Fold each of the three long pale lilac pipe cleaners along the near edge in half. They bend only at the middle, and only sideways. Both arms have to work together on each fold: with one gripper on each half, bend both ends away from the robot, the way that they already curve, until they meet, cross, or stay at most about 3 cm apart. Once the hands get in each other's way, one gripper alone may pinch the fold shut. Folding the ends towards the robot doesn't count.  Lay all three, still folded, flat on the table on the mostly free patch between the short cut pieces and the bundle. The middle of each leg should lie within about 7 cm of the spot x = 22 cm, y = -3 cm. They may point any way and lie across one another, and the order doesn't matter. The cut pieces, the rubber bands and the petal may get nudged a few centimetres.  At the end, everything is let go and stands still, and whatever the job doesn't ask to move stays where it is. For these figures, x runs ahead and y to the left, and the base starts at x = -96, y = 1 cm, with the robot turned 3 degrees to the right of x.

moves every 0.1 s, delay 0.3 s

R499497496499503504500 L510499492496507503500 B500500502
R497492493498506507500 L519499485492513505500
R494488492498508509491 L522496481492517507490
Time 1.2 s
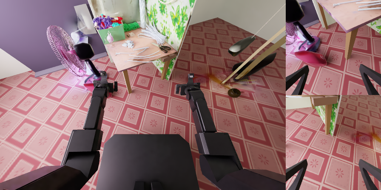C560 R575634347507555583599486500099e581608229 L439630350490552585599514503099e434607232

R491487491499508510491 L517495480493516509490
R492487491499507511490 L518495480492516508489
R495487490499508510500 L522495479492517507495
R497487490499508509492 L521495480492517507491
R494487491499508510495 L519496479492517508495
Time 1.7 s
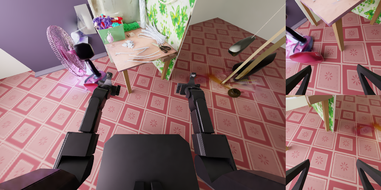C560 R574632343509562578599498490089e576609228 L449630343504563578595522478087e428606231

R494487491499508510492 L520496480492517508492
R494487491499508509500 L520494482492516507494
R495487490499508509492e491501498 L520493483493516507491
R496488490498508510500e494501498 L520489487494517507495
R495488491498506508493 L520489488494517507491
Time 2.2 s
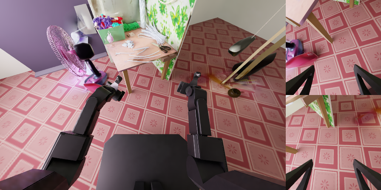C560 R572628338509568573596513475076e568610227 L462630332517576562581525447074e421603232

R495487492499507508500 L519490488494516508494
R493486492499508509492 L520491486493516508491
R494485492500508509495e495500502 L520491486493517507495
R498485493500509508492e502500503 L519491488494517507491
R496484494499506508495 L518492488494516508494
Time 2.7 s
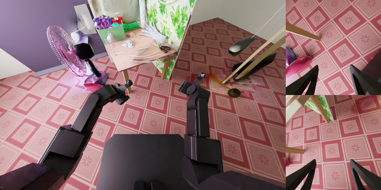C560 R570625332507575566588526461064e563611227 L473628322524587543559523422060e418600238

R496485494499506508492 L520493486493516508491e492485533
R496484495500508508495 L522493486493517507495e492482538
R496483495500509508492e500500507 L517494487494518509491
R497482495500509508500e508500508 L515495487493516508494
R498483497500505505493 L519496487493515507491e488462554
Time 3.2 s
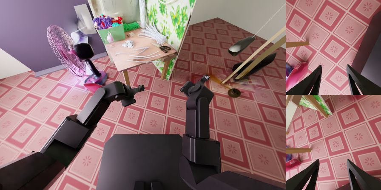C560 R567621326503580559575537445049e561611227 L488626311524595520527513405044e418595252

R499484499501505505500 L508498492496514509495e488460552
R499486499501505505500e507499507 L501499495496511508500
R499489500502503503500e513499506 L501502497497506505500
R500490502502500500495 L502501499498504504495e500482521
R501491501501502501495 L504499499498504504495e501478525
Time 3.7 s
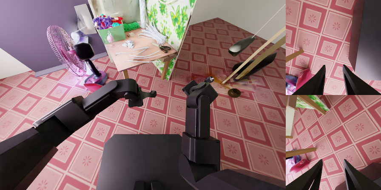C560 R566618322500584555560544433040e561610230 L497623303518598504501504400033e416583272

R499491501501502502500 L502497501499506504500
R499490502502502501500e513498507 L500498500498504503500
R499491501502503501500e516498507 L502500498498503503500e503483518
R500490502502500500500 L504499499498504503500e503478523
R501490502501501501500 L502496502500505504500
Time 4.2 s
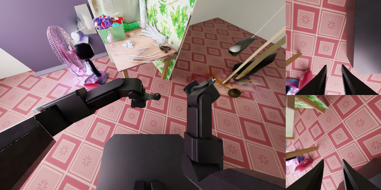C560 R565616320498584554556546430035e565610231 L499623301514599498493499400028e417577281

R500491503 L501498502500502502500
R502492504503501499500e509499505 Le502488511
R501494503e509499503 L501499502e501488510
R502494503 L497498506
R501496502 L498498504
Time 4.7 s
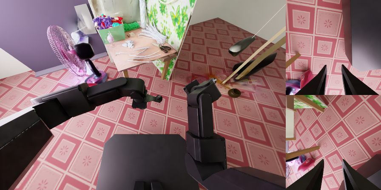C560 R565615320497585553554546429035e568610232 L501623299512599495488497401028e418572285

R500497502 L498498504
L499499504
L499499503
L499499503
hold
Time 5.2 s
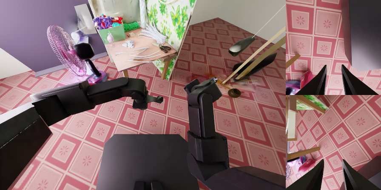C560 R565614321498584555555547431035e570609233 L501623299511599495487497401028e418570288

hold
B505501500
B509502500
B514503500
B518504500
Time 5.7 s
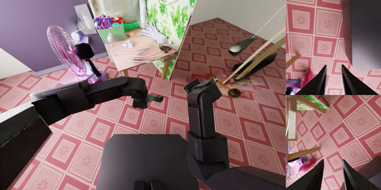C560 R565614321498584555555547431035e570609233 L501622300511599496487497401028e418569288

B520505500
B520506500
B520506500
B520507500
B520506500
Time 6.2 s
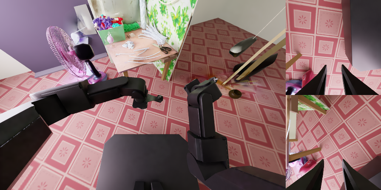C560 R564610325498584555554547430035e568606238 L500619305511599496487497401028e417566293

B520506500
B520506500
B520506500
B520506500
B520506500
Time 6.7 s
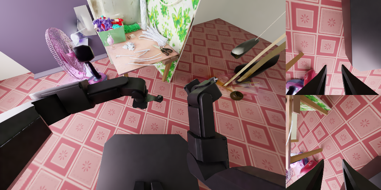C561 R561618322498584555555547431035e567614234 L497627301511599496488497401028e415573289

B520506500
B520507500
B520507500
B520507500
B520506500
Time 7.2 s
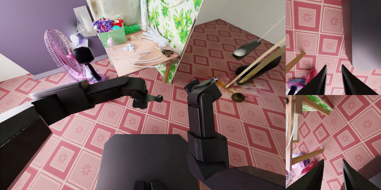C560 R563614325497584555555547431035e569609237 L499623303511599496488497401028e417569291

B520506500
B520506500
B520506500
B520506500
B520506500
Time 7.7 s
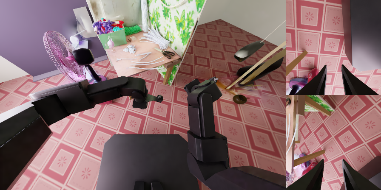C560 R558611323498584555555547431035e564607235 L494620301511599496488497401028e412567289

B520506500
B520506500
B520506500
B520506500
B520506500
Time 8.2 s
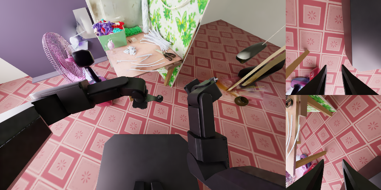C560 R564613323498584555555547431035e569609235 L500622302511599496487497401028e418569290

B520506500
B520506500
B520506500
B520506500
B520506500
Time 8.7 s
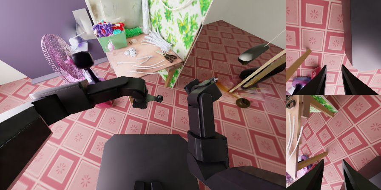C560 R566613323498584555555547430035e571609235 L502622302511599496487497401028e419568291

B520507500
B520507500
B520507500
B521506500
B521506500
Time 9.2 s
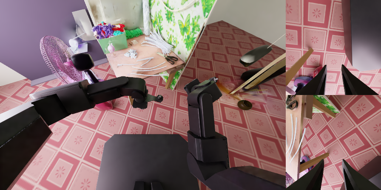C560 R566612323498584555555547430035e570608235 L502621302511599496487497401028e419568291

B521506500
B520506500
B520506500
B520506500
B520506500
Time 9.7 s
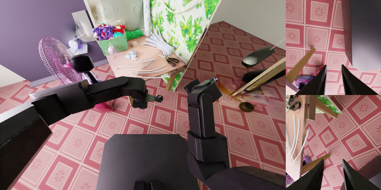C559 R564615323498584555554547430035e568610235 L499624302511599496487497401028e417570290

B520506500
B520506500
B520506500
B520506500
B520506500
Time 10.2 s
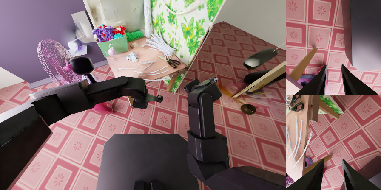C561 R561614322498584555555547431035e567610234 L497623300511599496488497401028e415570288

B520506500
B520506500
B520506500
B520507500
B520507500
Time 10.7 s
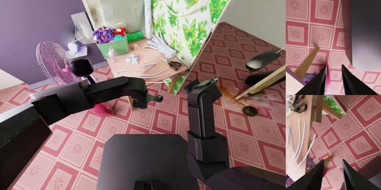C561 R564610323498584555555547430035e568606235 L499619302511599496487497401028e417566290

B520507500
B520506500
B520506500
B520506500
B520506500
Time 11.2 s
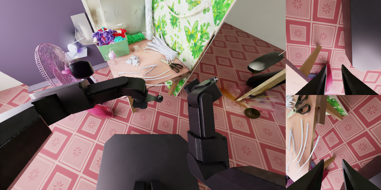C560 R562614322498584555555547431035e568610234 L498623300511599496488497401028e416569288

B520506500
B520506500
B520506500
B520506500
B520506500
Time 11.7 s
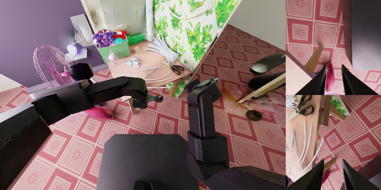C560 R562610322498584555554547430035e566606234 L498619301511599496486497401028e415566290

B520506500
B520506500
B520506500
B520506500
B520506500
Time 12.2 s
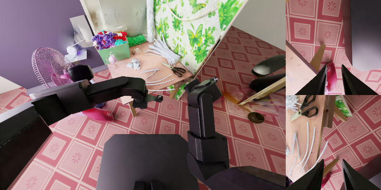C560 R563614325498584555554547430035e568610238 L499623305511599496487497401028e417570293

B520506500
B520507500
B520507500
B520507500
B520506500
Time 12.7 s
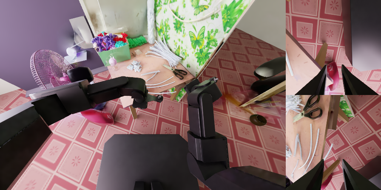C560 R561610323498584555555547430035e566606236 L497619303511599496487497401028e415565291

B520506500
B520506500
B520506500
B520506500
B520506500
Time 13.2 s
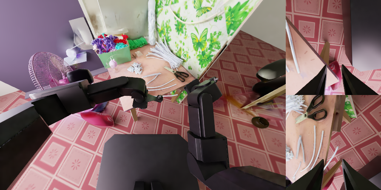C559 R565612324498584555555547431035e570608236 L501621303511599496488497401028e418568291

B520506500
B520506500
B520506500
B520506500
B520506500
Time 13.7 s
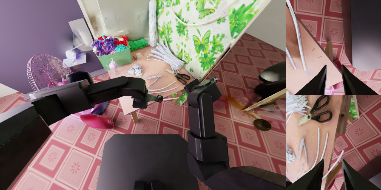C560 R561614323499584555554547430035e565610235 L497623303511599495486497401028e414570292

B520506500
B520506500
B521506500
B521506500
B521507500
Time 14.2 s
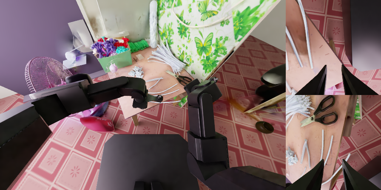C560 R564615323498584555554547430035e568611235 L500624302511599496487497401028e417571291

B520507500
B520507500
B520506500
B520506500
B520506500
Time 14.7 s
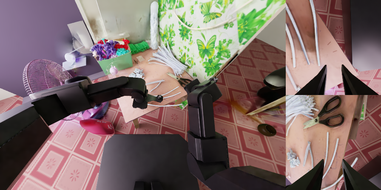C560 R563614320498584555554547430035e568610233 L499623300511599496487497401028e417570288

B515505500
B510504500
B506503500
hold
hold
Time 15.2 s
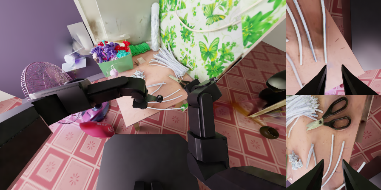C560 R565615325498584555554547430035e570611237 L501624304511599496487497401028e419571293

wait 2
L496514506
L493527513499501500500
L488531516e502491508
Re512498502 L490533510499498503500e504492508
Re515498503 L492531508501500503500
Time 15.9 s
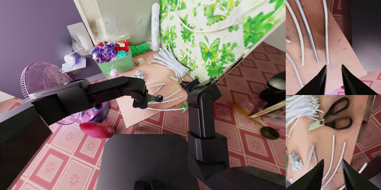C559 R563613323498584555555547431035e568609236 L499624303513599495486497401028e416569291

L496526504
L500521499
R497501499 L503513495
R497501499 L504509493
R498501499e506499501 L506506493499501500489
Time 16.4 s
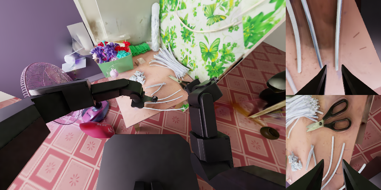C559 R564613323499584555555546431035e571608236 L494637309511599496488498401028e417567292

Re506499501 L507505494499501500489
L507505493499501500494e506502502
R504499500 L507505493
R503500500 L506504493
L506505493
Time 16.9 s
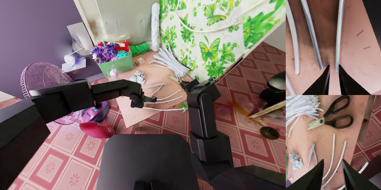C559 R562613323497584555555547431035e572608236 L494638309510599496489497401016e417567292

L506505493499502500484
L506505493499502500484
L506504493499502500494
L505504493
L505503494
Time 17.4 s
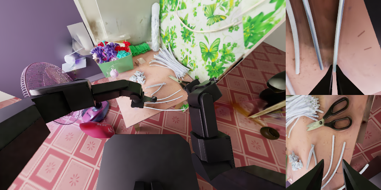C559 R563613323498584555555547431035e573608236 L494638309510599496489497401005e417567292

L506503494
L505491494
L506479494
L503471493502496500497
Re510498503 L501467493506490499497e487489500
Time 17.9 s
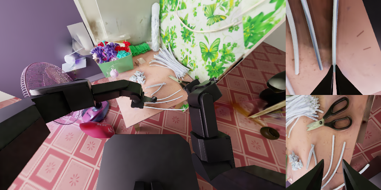C559 R563613323498584555555547431035e573608237 L494638309510599496489497401004e417567292

Re512497504 L496475490507487499497e484492496
R502499501 L492485487507487501497
R484501497 L495494485506487500497
R469503494 L497499479504488499497
R465505494 L496500484503492500497e496499498
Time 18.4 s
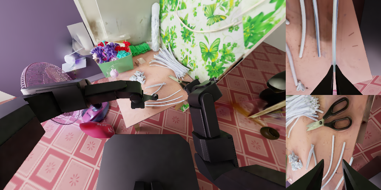C559 R563613323498584555555546431035e575607237 L493628306508600504507503400004e413565291

R466506492 L497497487503492499497e498493504
R470507491 L494495491504492501497
R465509489 L495494493504492501497
R475510491497499502500 L498497493502496500497
R483509492497500501500 L499498490501497499497e501494506
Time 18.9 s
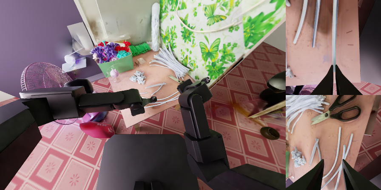C559 R552612323499582557555548431035e568609238 L491627300505599513528511405004e411567289

R487509493e483502493 L497496492502495500497e502489509
R481510492e480502492 L496492495502498501497
R482512491497501501500 L498491499502497500497
R490511493497501499500 L498493500502497500497
R491510493497500500500 L499494499502498500497e504486512
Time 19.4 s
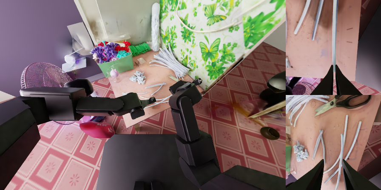C559 R542612321497582557555549432035e559609237 L490626297503599517537515408004e412566290

R489510494 L499495498502498500497e506483515
R489510493 L500493499
R489510493497500500500 L503494498501499499497
R490510493497500500500 L502495498
R494510494 L502497498e506489510
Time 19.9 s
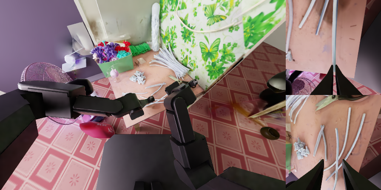C559 R537613320498582557555549432035e554610236 L488624297500598520542518411004e413561293

R497510494 L503497499e506489510
R497509494497500500500 L503495501
R497509495497500500500 L507496500
R498509495 L507496499
R499507496 L506497499
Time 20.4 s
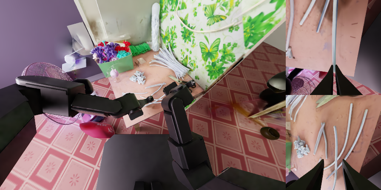C559 R535613320498582557555549432035e552610236 L487624297499598520544518412004e413559295

R499504497 L504498500
L501499501
hold
hold
hold
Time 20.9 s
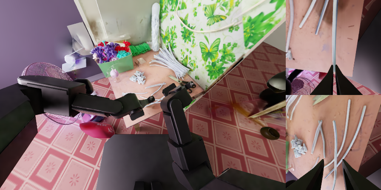C559 R535615318498584555555547431035e552610235 L488623296501598520543518412004e414559296

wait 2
R500511504497500498500
R500521507494500497500
R500524510493500497500 Le506490509
R500519513496500498500 Le508486512
R502510512
R502505506 L500502497
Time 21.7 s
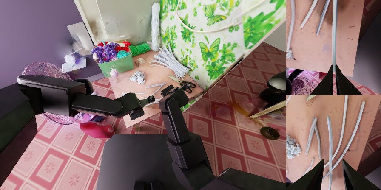C559 R534622318500587548557540428035e552610236 L489623297501598521545518412004e414558296

R501500504500501501486 L499503498
R500498504501501501486 L499503498e505493506
R500497504501501500493 L499502498e505493506
R499497503e502500505 L500499502
R499497504e503500505 L501498503
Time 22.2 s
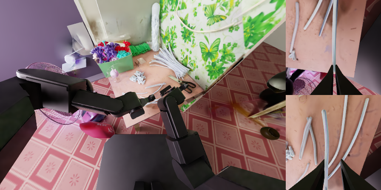C559 R535626321502588547557538427024e552609237 L489622297501598521544518412004e416555299

R500497505 L501499502
R501499502501499500480 L500499502
R501501500500500500480
R502501499500500500492
R503500499
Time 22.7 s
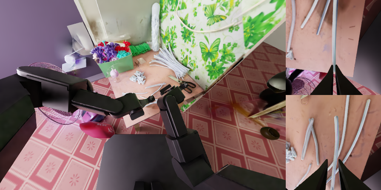C559 R534625322501588548557539427008e552609238 L488622297501598521543519412004e417554300

R503500499 L499500502
R503500500 L499500502
R502501502500495499497 L497501507501505500497
R500501503500490500497 L496501513501511500497
R498500505502486499497 L494501519500515501497
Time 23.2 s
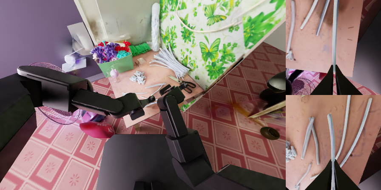C559 R534625322501588548557539428004e554609238 L489622296501598521543518411004e417552300

R493497506504485498497 L491502522500516501497
R493497505506485496497e524498503 L493503524501517500497
R492498504507485495497e524498500 L494504523500517501497
R492497503508485494497 L497503522500518501497
R491497502509486496497 L499502523500518501497
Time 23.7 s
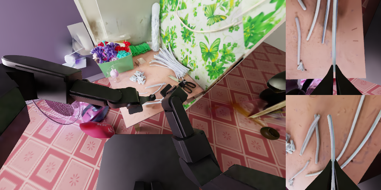C559 R534626324494587550571539441004e561609238 L489622304507598520520519404004e415545302

R492499499508485497497 L501505521499518501497
R495500498506485497497 L505505520500518501497
R496499499503485497497 L509504522501518501497
R493499499501483498497 L509503522501519501497
R492499499500482498497 L511503523501519502497e518496508
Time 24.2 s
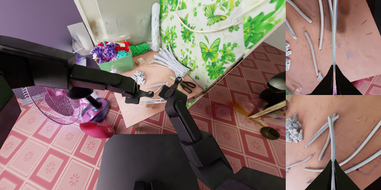C559 R531625326486579559587539469004e571608237 L490622315515598516487518403004e416535306

R492497500501482497497 L513502523501518501497e520498508
R494495502502483497497 L516503521500517500497
R493496500501483497497 L517501521501518501497
R492496499501483497497 L520500521501519501497
R491497498501483498497 L519502517500517501497
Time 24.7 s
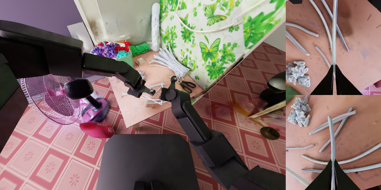C559 R528626325472580553594535498004e583605239 L496622324520597510454519413004e425529310

R493498499500489499497 L512503511500510501497e517504504
R493498500500491500497 L510504509501508501497e512507502
R491499498500491501497 L509504508500508500497
R495501497500492499497 L510508505499507501497
R495500497500493500497 L508507505499506501497
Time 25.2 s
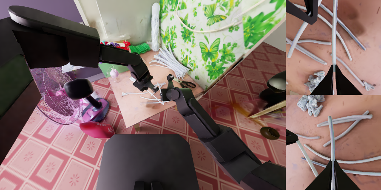C559 R525624324461580546592531524004e592601243 L504620332522597505429520432004e438525314

R493500498500494500497 L505506503499505501497
R493498499500494501497 L504505504500504501497
R492497499500494501497 L505504504501505501497
R494497500500495500497 L506503505501505501497
R494497500500495501497 L505503504500505501497
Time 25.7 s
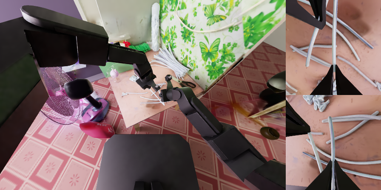C559 R524625322457581540589531534004e595599245 L509622333523597501422519440004e444525315

R493497500501496501497 L502504503e504506500
R495497501 L499504502e500507500
R495498501 L498505500
R496499499 L497506498
R495499499 L497507498
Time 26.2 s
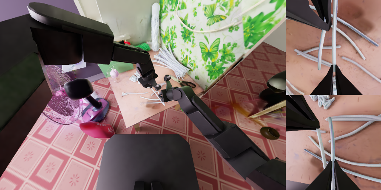C559 R524625322455580539587530539004e596598246 L511621336523597501418519446004e447525316

R495499499 L497507498
R497500499 L497506499
R497499500 L498505499
R497498500 L499503500
R497498500 L499503499
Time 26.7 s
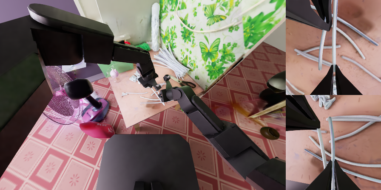C559 R524625322455581538587530539004e596598246 L511621335523597500418519445004e447525316

R497497500 L499502500
R497497500 L499502500
R497497500 L499502500
R497497500
R497497501 L503501502500503500497
R497497500 L507501504500506500497
R499498501 L506501504501504501497
R500498501 L504500502
R500498501 L502498501501501501514
L502498501501501501511
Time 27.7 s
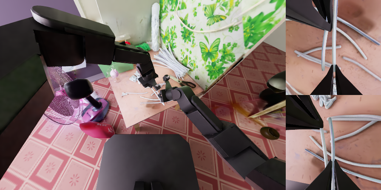C559 R523626322455581537587531539004e596598246 L512622336523597499417519448004e448526316

L503498501501501501509
R505507501 L505497498
R506509499497502499497 L505496498
R505507499 L503497498
R505507499 L498483496499498500500
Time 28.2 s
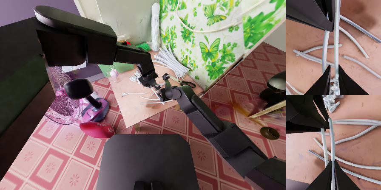C559 R522623322453579539586531541004e596598247 L512623337522598500416519449014e449525316

R504507499 L494469495499495500500
R503505500 L495472498500497498500
R504503515501502500497 L487482495499492499505
R505501529502504500497 L478490488497484502505
R506501540502506501497 L477495486497485502507e465509494
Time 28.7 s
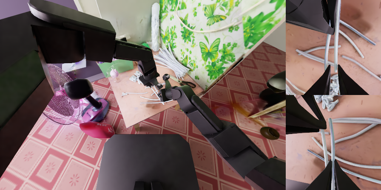C559 R522624322454580538586531540004e595598247 L513617335521598499418518446014e448523316

R503497543503506502497 L481501487497487501505e471511494
R502501537501505501497 L486506484495487499500
R503503536501506501497 L484508484496489501500
R504502539502506502497 L483509486496488501500
R503501537502506502497 L484510486496488501500
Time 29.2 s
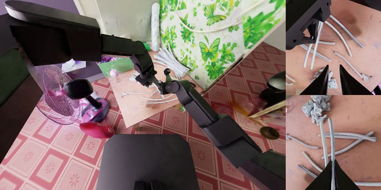C559 R525625338457579544589530534004e592597255 L507613330519598501433514427021e438524314

R505502537501506501497 L484511485496488502506
R504503538501506501497 L485510486496488502506
R504502538502506501497 L486510487496488501500
R503504537501506501497 L486511487496488501500
R503507536501506501497 L487511487495487502500
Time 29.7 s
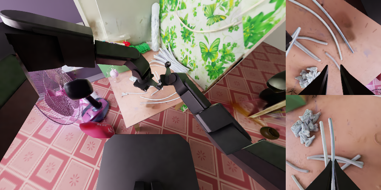C559 R527626354460576551592530527004e588595264 L504615326516599502447510416024e433527313

R503507535501506501497 L488510488495488502500
R503512527500504501497 L489510489496488501500
R503516520499503501497 L489510490496488501500e485516493
R503518513498503501497 L490509490496490501500
R501514510 L493506492497492500500
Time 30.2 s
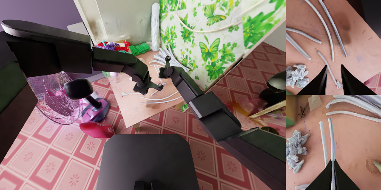C559 R529629372465573558594529520004e581591274 L501618322514599501467505406025e429531311

R499509507 L493504494497491501500
R498506505 L492506493496489501500
R497506503e493502500 L493508492497489500500
R496505502 L492507492497491500500
R497502502 L492506493496490501500
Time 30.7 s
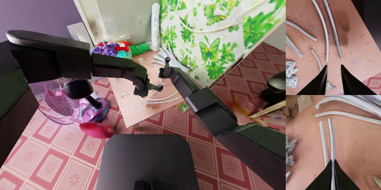C559 R531636376466574558594530517004e579589278 L500621319512599499480502402025e427535310

R497502500 L493507494496488501500
R497502500 L494508493496488501500
R497502500500500500514 L493506493497492500500
R497502500500500500513 L493503496498497500500
R497502500500500500512 L492502498
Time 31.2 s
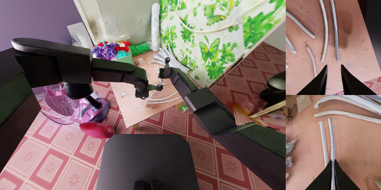C559 R530637377466574558594531517004e577590278 L500623317510599498497498400025e426539309

L492502499
R500502499 L493502499
R500502499 L493502499
L494502498
L497502499
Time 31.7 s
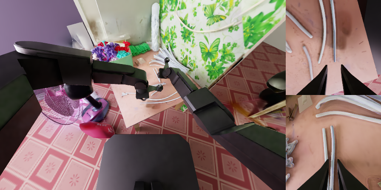C559 R530637377465573558594531517016e577590278 L500624316510599497500497400025e426540309

L499501499
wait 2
R501488497500502500500 L501515497
R501476494499503501500 L502530494
R498475496 L501527494
R499474487502506503508 L500524498
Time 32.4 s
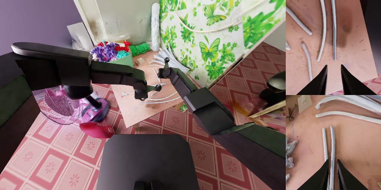C559 R530637377467575557594530514016e577591277 L499625315511599496502496400026e425542308

R506476475499513504508 L505521504
R498481477501508505505 L506517503
R495485477501508505507 L506514499
R498485475500513505506 L506511501
R494480467500514507508 L505509501
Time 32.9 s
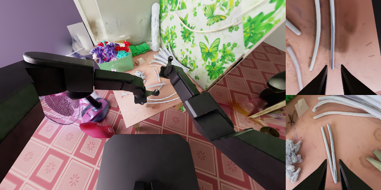C559 R532630370473576558594533501023e576594272 L498635314511599496504495400026e426547307

R493486461498513508505 L505505500
R495481464499513508500 L505504500501502500492
R499477466500513507500 L505504500501502500492
R496479477501508505500 L505504499501502500495
R496480476500508506500 L506504496500503501483
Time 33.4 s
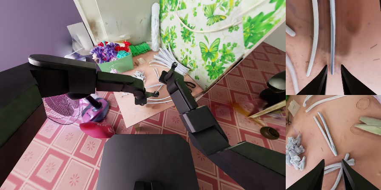C559 R533627355483579559589539474032e572602260 L498638314511599496504495400024e427549306

R500479471499512506500 L505504496500502501483
R496483478501507505500 L505504495499502500494e504506499
R493484478500507505500 L504503495
R498481474498512505500 L504503496
R495477469499513507500 L504491496
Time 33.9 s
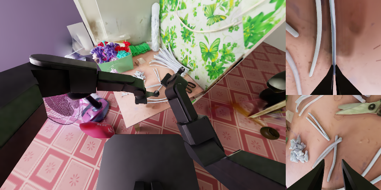C559 R535620341490581558578543454032e567606252 L498638315511599497503496400003e427549306

R494480467498513507500 L504479496
R495491466499510506500 L500472494502497500497
R495501466500506505500e477510462 L495470494505493500497
R496508466499505504500e473510456 L492471498505493499497
R496505479499504505500 L487479495506491499497
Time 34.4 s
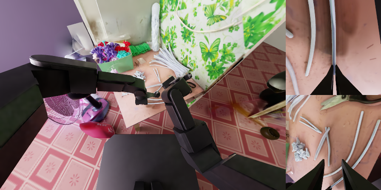C559 R536614328498584555560545434032e562607248 L499636312509599495503495400003e427549306

R501495496 L486485492507487500497
R505491503503500500500 L486488484506487500498
R504492503e494501497 L487494480504490500497
R504492503e493501496 L490495484503493500497
R502494500 L490492492503494500497
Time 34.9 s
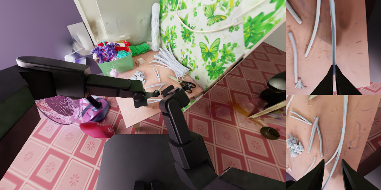C559 R533618317498585552555545429032e554610236 L495628307507599507523505403003e420549303

R499496500 L491491495502494500497
L490491497502495500497
L491492499503496500497
L491492499503496500497
L492493497502496501497
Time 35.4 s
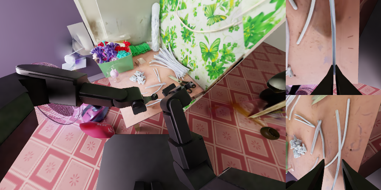C559 R535616318498584554554546430032e553610236 L493626301507599511532508406003e417553301

L491493497501496501497e497491502
L493495500e498490503
L494494504
L497492511503499500498
L497492511503499499497
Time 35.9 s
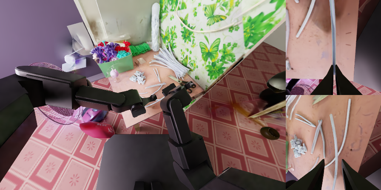C559 R534615318498584554555547431032e553610236 L491625296505599512537509408003e416553300

L497492511503499499497
L496492511503498500497
L496495508
L498497505
L499498503
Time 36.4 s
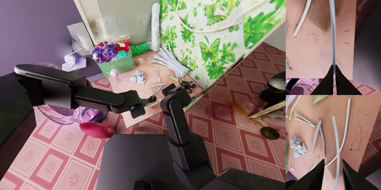C559 R534616318498584554555547431032e553610236 L491624298505599514537511408003e416552300

L499499503
L499500501
hold
hold
R498510504501499498500
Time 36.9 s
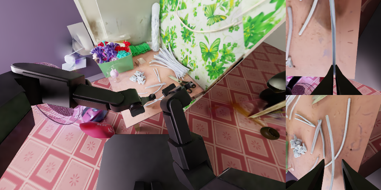C559 R534616318498584554555547431032e553610235 L490623299505599514538511408003e416551300

R496519509501497497500
R495525508499496497500
R497527508498498497500
R499520505497499499500 Le504492505
R497514501497499500500e508500506 Le504491506
R499507501498499500488e510500506
R501504502499498498488 L503502496
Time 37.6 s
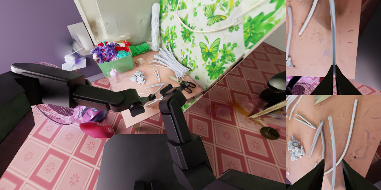C559 R534622323500582558559547434032e553610234 L490623299505599515539512409003e416551301

R502502503500500498493 L503502496
R502502503 L502501497
R501502503 L502502497
R501502502 L502501498
R501501503500499499481 L502501499
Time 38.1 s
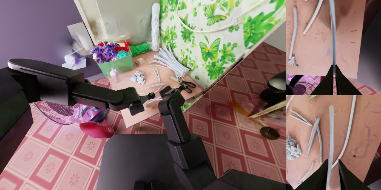C559 R533624322499583556558546433019e554610234 L489623300505599516539513409003e416549302

R501499503500499500481 L502500499
R501500502500500500493
R502502499 L499500502
R502503499 L499500503
R502502499 L499500502
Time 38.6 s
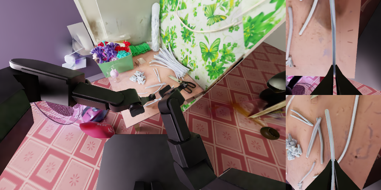C559 R533624323498583556559546434004e555610235 L490623299505599515538512408003e417549302

R501501500500495499497 L498499506500506501497
R500501501501490498497 L497498511499511502498
R499499502503486496497 L495497519499515502497
R498496502504486495497e529498504 L495496522500517503497
R496496502506486494497e528498502 L496496523499518503497
R497495503508486492497 L498497525499518502497
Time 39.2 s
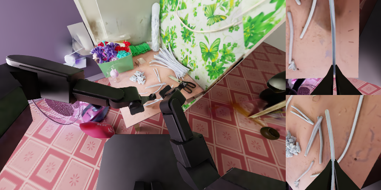C559 R533625324495583556568544441004e560610236 L490623302506599512525510404003e417544303

R497496501508487493497 L499498526498517502497
R498498500507488493497 L502499523497517502497
R498499498505487494497 L505500523497518502497
R497498498504486495497 L506500523497518502497
R498498498502485496497 L509501523497518501497e521494509
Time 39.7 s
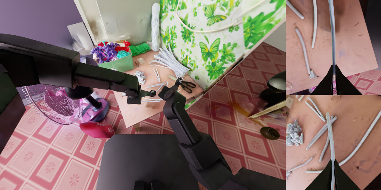C559 R531624325491577564585539466004e571608236 L490622312507600505491506401003e420534308

R497498498499484497497 L510501524497518501497e523497508
R498498499498484497497 L512502524497517500497
R498495502499484498497 L514502525498517500497
R496494502499484498497 L515499526499518500497
R495495500499483498497 L516499525500518500497
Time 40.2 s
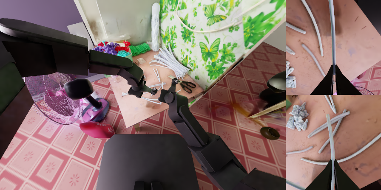C559 R528626323478578558594533492004e582605237 L494623320506600493458497409003e431529312

R495496499499483499497 L518499523500518500497
R497496499500485499497 L519499520500516500497
R499496502500491500497 L514499513500509500497
R498496501500492500497 L510498511500507500497
R494496500501491501497 L509499510501509500497
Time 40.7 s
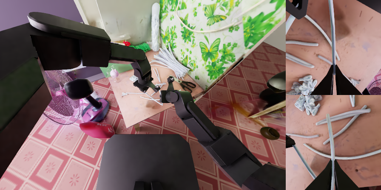C559 R526626321465580548594531517004e592601242 L502623328505599488431495428003e445528315

R497496500501492500497 L512498509501509501498
R498496500500494500497 L510498508501507501498
R497496501500495501497 L507497507501505501498
R496496501501495501497 L506498506501505501498
R496497500501495501497 L506499505501506501498
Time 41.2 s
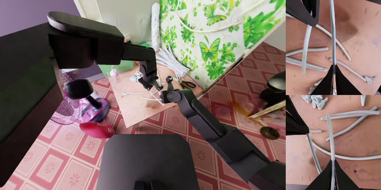C559 R526625320459581542590530530004e597598244 L508623331504599487421496439003e455528316

R496496500500495501497 L506498505501506501498
R496496500500496501497 L505498505501505501498
R497496502 L503498504
R497497502 L501499502
R497497501 L499499502
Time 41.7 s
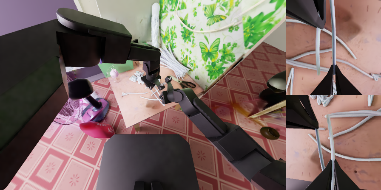C559 R525625319455581538588531537004e599597245 L511623333503599487415496447003e460527316

R497497501 L499499502
R497497502 L499499502
R497497502 L499499502
R497497501
R498498500
R498498500
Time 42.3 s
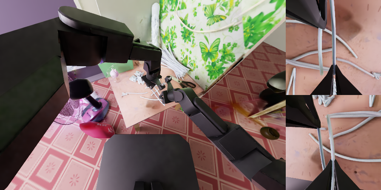C559 R525625320455581538587531538004e599596245 L511622334503599487415496448003e462526316

R498498500
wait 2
L504501503500504500498
L508501505500507500498
L506500504500504500498
L502500502
L500501501500500499514
L501500501500500499512
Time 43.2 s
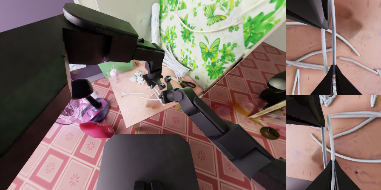C559 R524625320454581537587531539004e599596246 L513622335501599487411495454003e465525315

L500500500500500500510
R500502499
R500502498 Le496504500
R500502498 Le496504500
R500502498 L497487497500496498500
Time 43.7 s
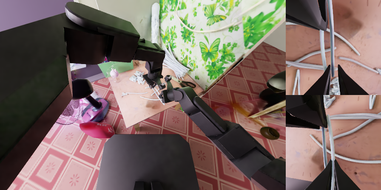C559 R525624320454580538587531539004e599596246 L513622335501599487411494454014e466525315

R499502498 L488476495499494500500
R499502498 L487475497499495499500
R499502513501501500497 L480483499501489499508
R498502527502502500497 L476492492501483499508
R499503539502504500497 L472503492500484500509e462503499
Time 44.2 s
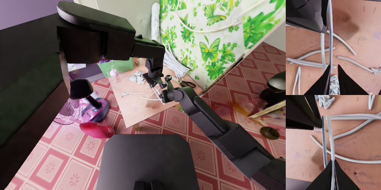C559 R525624321455580538587531538004e598596248 L511616334501599488414494449014e460524316

R501503543502505500497 L474512490499486501505e471505498
R502505538501505500497 L481513487499488502500
R503507537500505500497 L484513488499489500500
R502507538501505501497 L483515488498488500500
R502506538501505501497 L485515488497488501500
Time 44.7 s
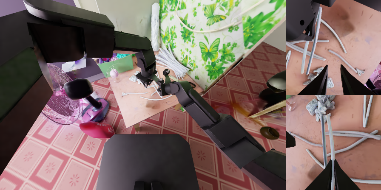C559 R523624335455578544588530536004e594596255 L505614332505599491431497427024e447523316

R502507537500505500497 L488515489498488501505
R503506539501505500497 L491515490499487500505
R503505538501505500497 L489515488498488500500
R503506537500505500497 L490515488497488500500
R503507536500504500497 L493514490498488500500
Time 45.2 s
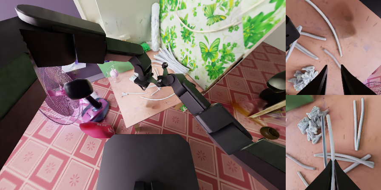C559 R522626351457576549590530532004e588594265 L502618330507600493448498415026e441526315

R503507534500504501497 L494513491498489500500
R505505523499504500497e489496513 L494510491498493500500
R505511515499503500497 L494507494498497500500
R503515512 L495504495
R504517512499503499497 L495504496
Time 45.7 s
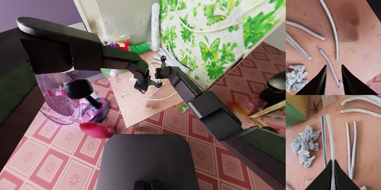C559 R521626368459574554591531528004e582591275 L500623328509599495467498406028e437530313

R506512512499503499497 L495504496
R502508509 L495504496
R503506507 L496503497
R504507504 L499501498
R503507503
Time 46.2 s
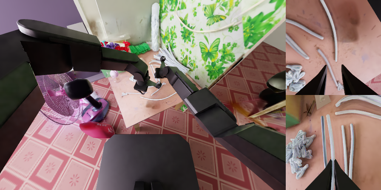C559 R521631372460573555592531525004e578590278 L500624327509599494469497405028e436531313

R502509503
R502509503
R502507503
R502503502500501499514
R502501502500501499513
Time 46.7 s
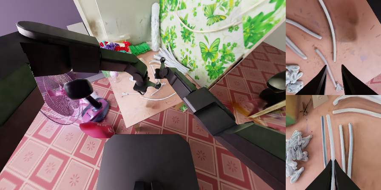C559 R522634374460573555592531525004e577589279 L499624326509599493469496405028e435532313

R500500502500500500511
hold
R502500502
R502500501
hold
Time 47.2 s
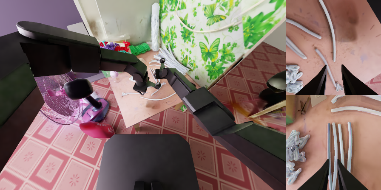C559 R522636374460574555592531524015e577589279 L499624326509599493469496405028e435532313

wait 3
R502487497500502500500 L501515498
R503474494499505501500 L501530495500501500500
R497471495502502502500 L501527493
R501478484501507503509 L502522498
R510488471497515503509 L505520503
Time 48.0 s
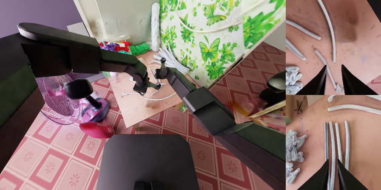C559 R523634374463575554593531521015e577590279 L499627325510599493468496405028e435533313

R506492461497516506511 L506521502
R502492463498515506507 L506518498
R500488465498515507508 L506509501
R498486464498515507505 L506504501
R501485463498515507500 L506504502501501501490
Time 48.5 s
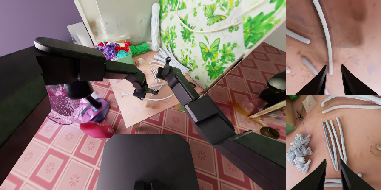C559 R527627364472577558594535498027e577596270 L498637324510599492469495405028e437540312

R501485462498515507500 L506504501501501501490
R500487475499509505500 L505504500501501501494e505506500
R499486475499509506500 L505504498500502501483
R506485470497515505500e486509481 L505504498500501500483
R503483465497516507500e484509481 L504504496499501500494
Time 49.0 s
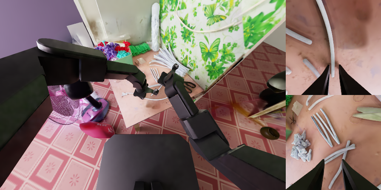C559 R530622348482579559586542470033e572603257 L498638325510599493469496405017e437541312

R499485465496515508500 L503503496
R504484469497516506500 L503490496
R502484470498515506500 L503478496
R499496465498512505500 L498472494503498499497
R498507463498508504500e471513456 L495468494506495498497
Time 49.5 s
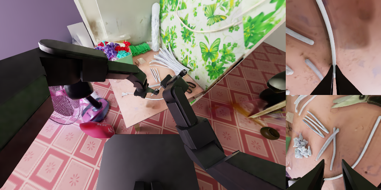C559 R535615333494582557567545441033e565606249 L499638325509599493469496405004e437541311

R498513463497506504500e464514448 L488471494505494498497
R495511474496505506500 L487480491506493498497
R502500492 L491486488507492497497
R506494503e492501495 L490490484505494497497e471508488
R505496501e490501493 L492495488502497499497
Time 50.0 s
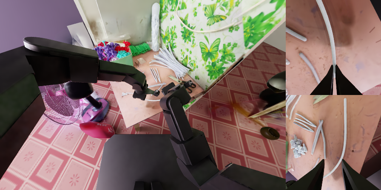C559 R533617317497585552555545430033e557609239 L497631319509600499477501403004e430540310

R501499497 L494494491501497499497
R500499496 L495489498503496499497
R501501497 L493489497503496498497
R501501498 L491491497503496499497
L492492497503496499497
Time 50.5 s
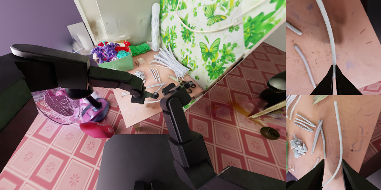C559 R534615319498584554555547430033e554610237 L495629314510599505484506402004e423542307

L494491497503497499497
L493491497502497499497
L494492499502498499497
Re495501497 L494494502
Re495501497 L495495504
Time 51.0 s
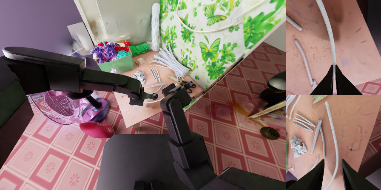C559 R534615318498584554555546431033e554610236 L494626311511599509489510401004e419542305

L495495505
L495495505
L496497504
L499498502
L500498502
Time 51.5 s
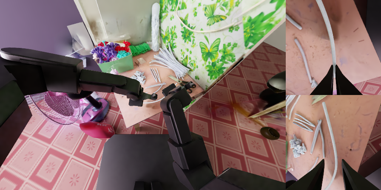C559 R535616318498584554555546430033e553610235 L493625310512599510490511401004e417542304

hold
L499499502
L499499502
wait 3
R498509504503497495500
R496519507505494490500
R492527504501493492500
R496530503498495494500
R500521504498498496500e513500504
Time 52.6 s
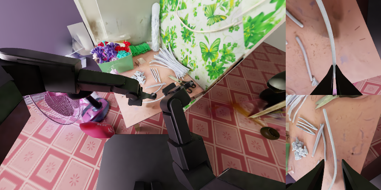C559 R535615321501581559558548434033e553610235 L492625311512599510491511401004e416542304

R501515501e515500506
R502508501499498497488
R499503503500498499488
R498502502500498500493
R499502502
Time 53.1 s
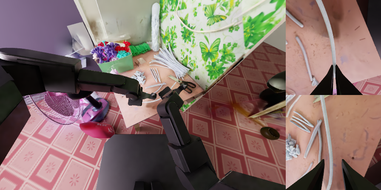C559 R534624322504580559564544436030e555610233 L492625311512599510491511401004e416542304

R500502501
R500502502
R500502501499499499481
R499501501499500500481
R500500501500500500492
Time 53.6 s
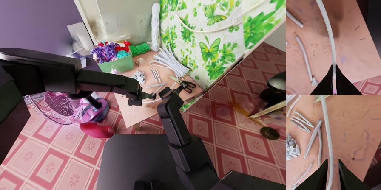C559 R534624322504580560564544437020e556610233 L492625311512599510491511401004e416542304

hold
R502501499
R502501499
R500501499500495498496 L500500504500504501497
R499500499500490497496 L500499508500509502497
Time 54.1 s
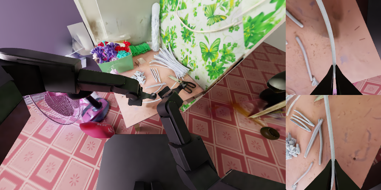C559 R533624322503581559565544438005e557610234 L492625311512599510491511401004e416542304

R501499499502486494497 L502497515500514503497
R503498499505485493497 L505496519501516504497
R505499499506486492497 L510497518499518504497
R505500496506487491497e530497494 L510499516497518504497
R502501495506486492497e529496495 L509500517497518504497
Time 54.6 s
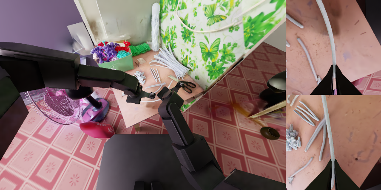C559 R531624323497579561576541450004e562609235 L491624314511599508477510403004e418538306

R502500496505485492497 L510499517497518504497
R502501494502485495497 L512500515496517504497
R501501495499484497497 L513501516496517504497
R501501495497483497497 L515502515495517503497
R501499497496483498497 L515501515496516503497e533501506
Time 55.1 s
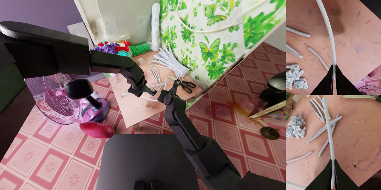C559 R529624322487574566592534480004e577607234 L495622322507600498445503416004e431530312

R501496500497484499497 L516500515497515502497e532503505
R503495500498484498497 L517501514496514501497
R502498496498483498497 L519502511496514501497
R502498496498484499497 L519502509498514501497
R503498499499491499497 L513501506499508501497
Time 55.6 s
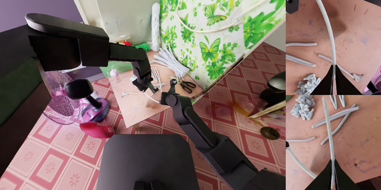C559 R527625319471579555595532505004e588603237 L500622328504599489423496436004e444528315

R501497500501493499497 L510500506500507502497
R497497498501491500497 L508501505500509502497
R500497499500491500497 L510501505501508502497
R501497500500493500497 L508500505501507502497
R500497501501495500497e503498502 L505501504501505502497
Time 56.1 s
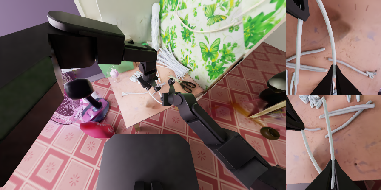C559 R527625316460580544591531526004e597599240 L507622331501599484411494454004e456527316

R500497500501495500497 L506501503501505502497
R500497499500495500497 L507502504501506502497
R501497500500495500497 L508501504501506502497
R502496502501497500497 L505500504502504502497
R501496503 L501501503e502503500
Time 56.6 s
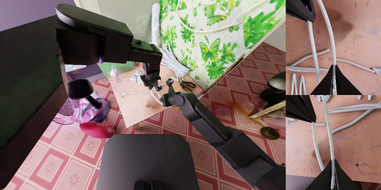C559 R526625315456581539588531535004e600597241 L510622332500599484408494462004e461525316

R501496502 Le501504500
R501497501 L501503499
L501504498
L501504498
L500504499
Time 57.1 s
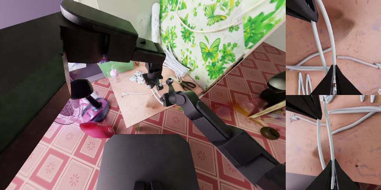C559 R526625316454580539587531539004e601596242 L512621333498599486406494466004e464524316

L499504499
L499503500
L498503500
L498502500
L498502500
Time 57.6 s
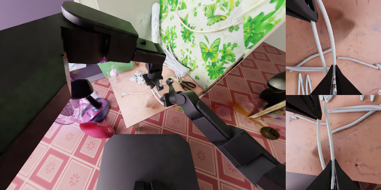C559 R526625315455581538587531538004e601596242 L512621333498599486406494466004e465524316

L498502500
L498502500500500500514
L499502499500500500511
L501501499500500500509
R497500498 L506497497
R497501498 L506496498
R497501498 L505497498
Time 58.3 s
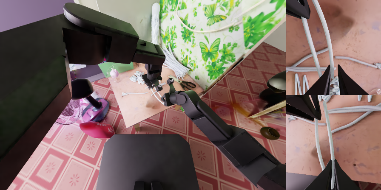C559 R527625316455581538587531538004e602596242 L510623333496599487406492466014e464525315

R498501499 L498483498500499499500
R498501499 L491470497500497499500
R498501499 L489469500
R501502509500501500497 L479472503502494499507
R503502519500502500497 L473477494501491499507
R506503528500503500497 L467479491500491499505e456483498
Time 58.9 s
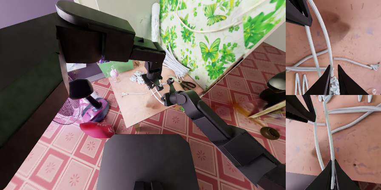C559 R527624316455581538587531538004e601596243 L509616332497599486408492463014e459523316

R509503536500505500497 L465486491500489499507e461482496
R511505540500506500497 L465489494503489502507
R511505541500506500497 L466493491502488501500
R512506541499506499497 L470497492501488501500
R512506541499506500497 L476497493501488501500
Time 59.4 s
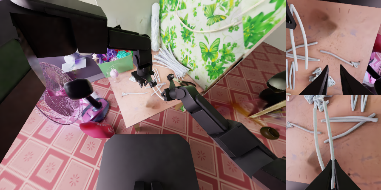C559 R529625327456580541588531535004e600595249 L496608327501599486417493445025e442517315

R512506541499506500497 L481498495501488501500
R513506540499507500497 L484500494501489500500
R512506540499507500497 L486502496501488500500
R511506539499506500497 L488502494500487501500
R511506539499506500497 L491501497500493501500e485507495
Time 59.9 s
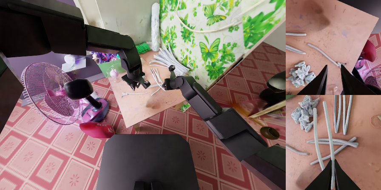C559 R533626343459580544591531529004e597593259 L487609324504599487429494429025e431515313

R513507539499506500497 L493500498e488508496
R512508536498505500497
R509507524498504500497e488496515 L497502499
R507511518498504500497e489499510 L497501500
R505515515499503500497 L497501500
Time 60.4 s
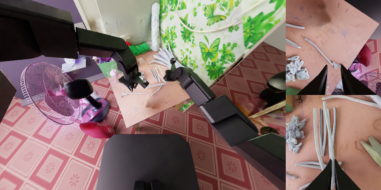C559 R537627361462580547593531522004e592590270 L485609322505599488439494421025e425517311

R506518513498503499497 L498501500
R506512513499503499497 L498501499
R503509511
R502507507
R502508504
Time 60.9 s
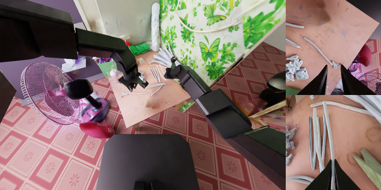C559 R540632370464580548593532517004e588588275 L484609323505599488440494420025e425517311

R501508503
R500509503
R500509503
R500508503
R500506502499501499514
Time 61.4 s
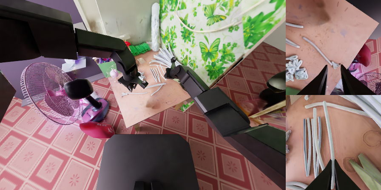C559 R540635371464580549593532517004e587587276 L484609322505599488440494420025e425517311

R499503501499500499513
R498501501500500499511
R499501501
R499501501
R499502501
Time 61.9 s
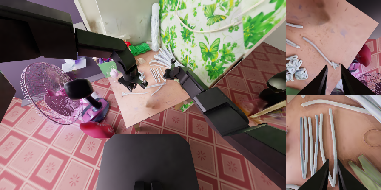C559 R541637372464580548593532516015e587587277 L484609322505599488440494420025e425517311

R499501501
hold
hold
hold
hold
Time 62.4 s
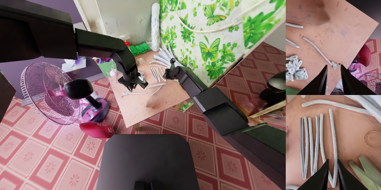C559 R540637372465580548594531516016e587587277 L484609322505599488440494420025e425517311

R501487496499498499500
R501473492499497498500
R501459480500492496508
R504454468500488494508
R505467470501489494512
R502483476501492496508
R500492481500494497505
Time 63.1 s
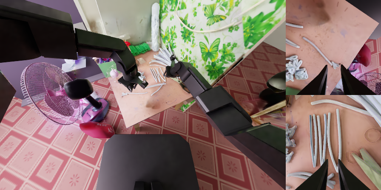C559 R540625365466585540594527523023e590586276 L484609322505599488440494420025e425517311

R500494483500495498500
R504495487500496498500
R504496489500497498500
R503497489499497498500
R502497488499497499500
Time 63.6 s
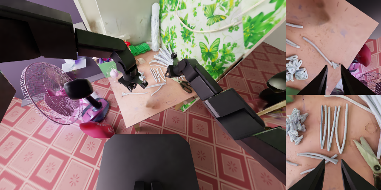C559 R541619358466587537592522532030e596585273 L484609322505599488440494420025e425517311

R503497489500497499500
R503498490
R502500492e509495498
R501501494e508496499
R503501495
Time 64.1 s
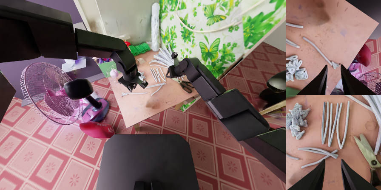C559 R541617355467587535591520535030e598584272 L484609322505599488440494420025e425517311

R502498498
R502497498
R502498499
R502499499
hold
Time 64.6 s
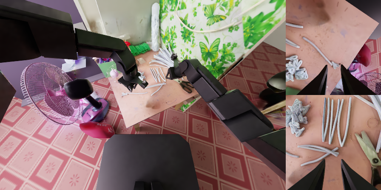C559 R541618353467588534591520536030e600583272 L484609322505599488440494420025e425517311

hold
hold
hold
hold
hold
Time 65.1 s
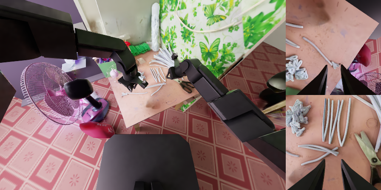C559 R541617353467588535591520536030e601583272 L484609322505599488440494420025e425517311

hold
hold
hold
hold
hold
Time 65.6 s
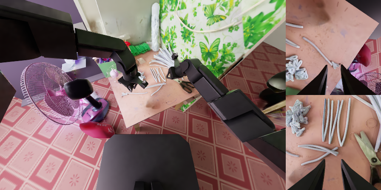C559 R542617353467588535591520536030e601583272 L484609322505599488440494420025e425517311

hold
hold
hold
hold
hold
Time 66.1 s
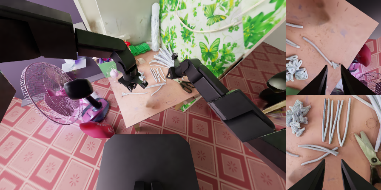C559 R542617353467588535591520536030e601583272 L484609322505599488440494420025e425517311

done
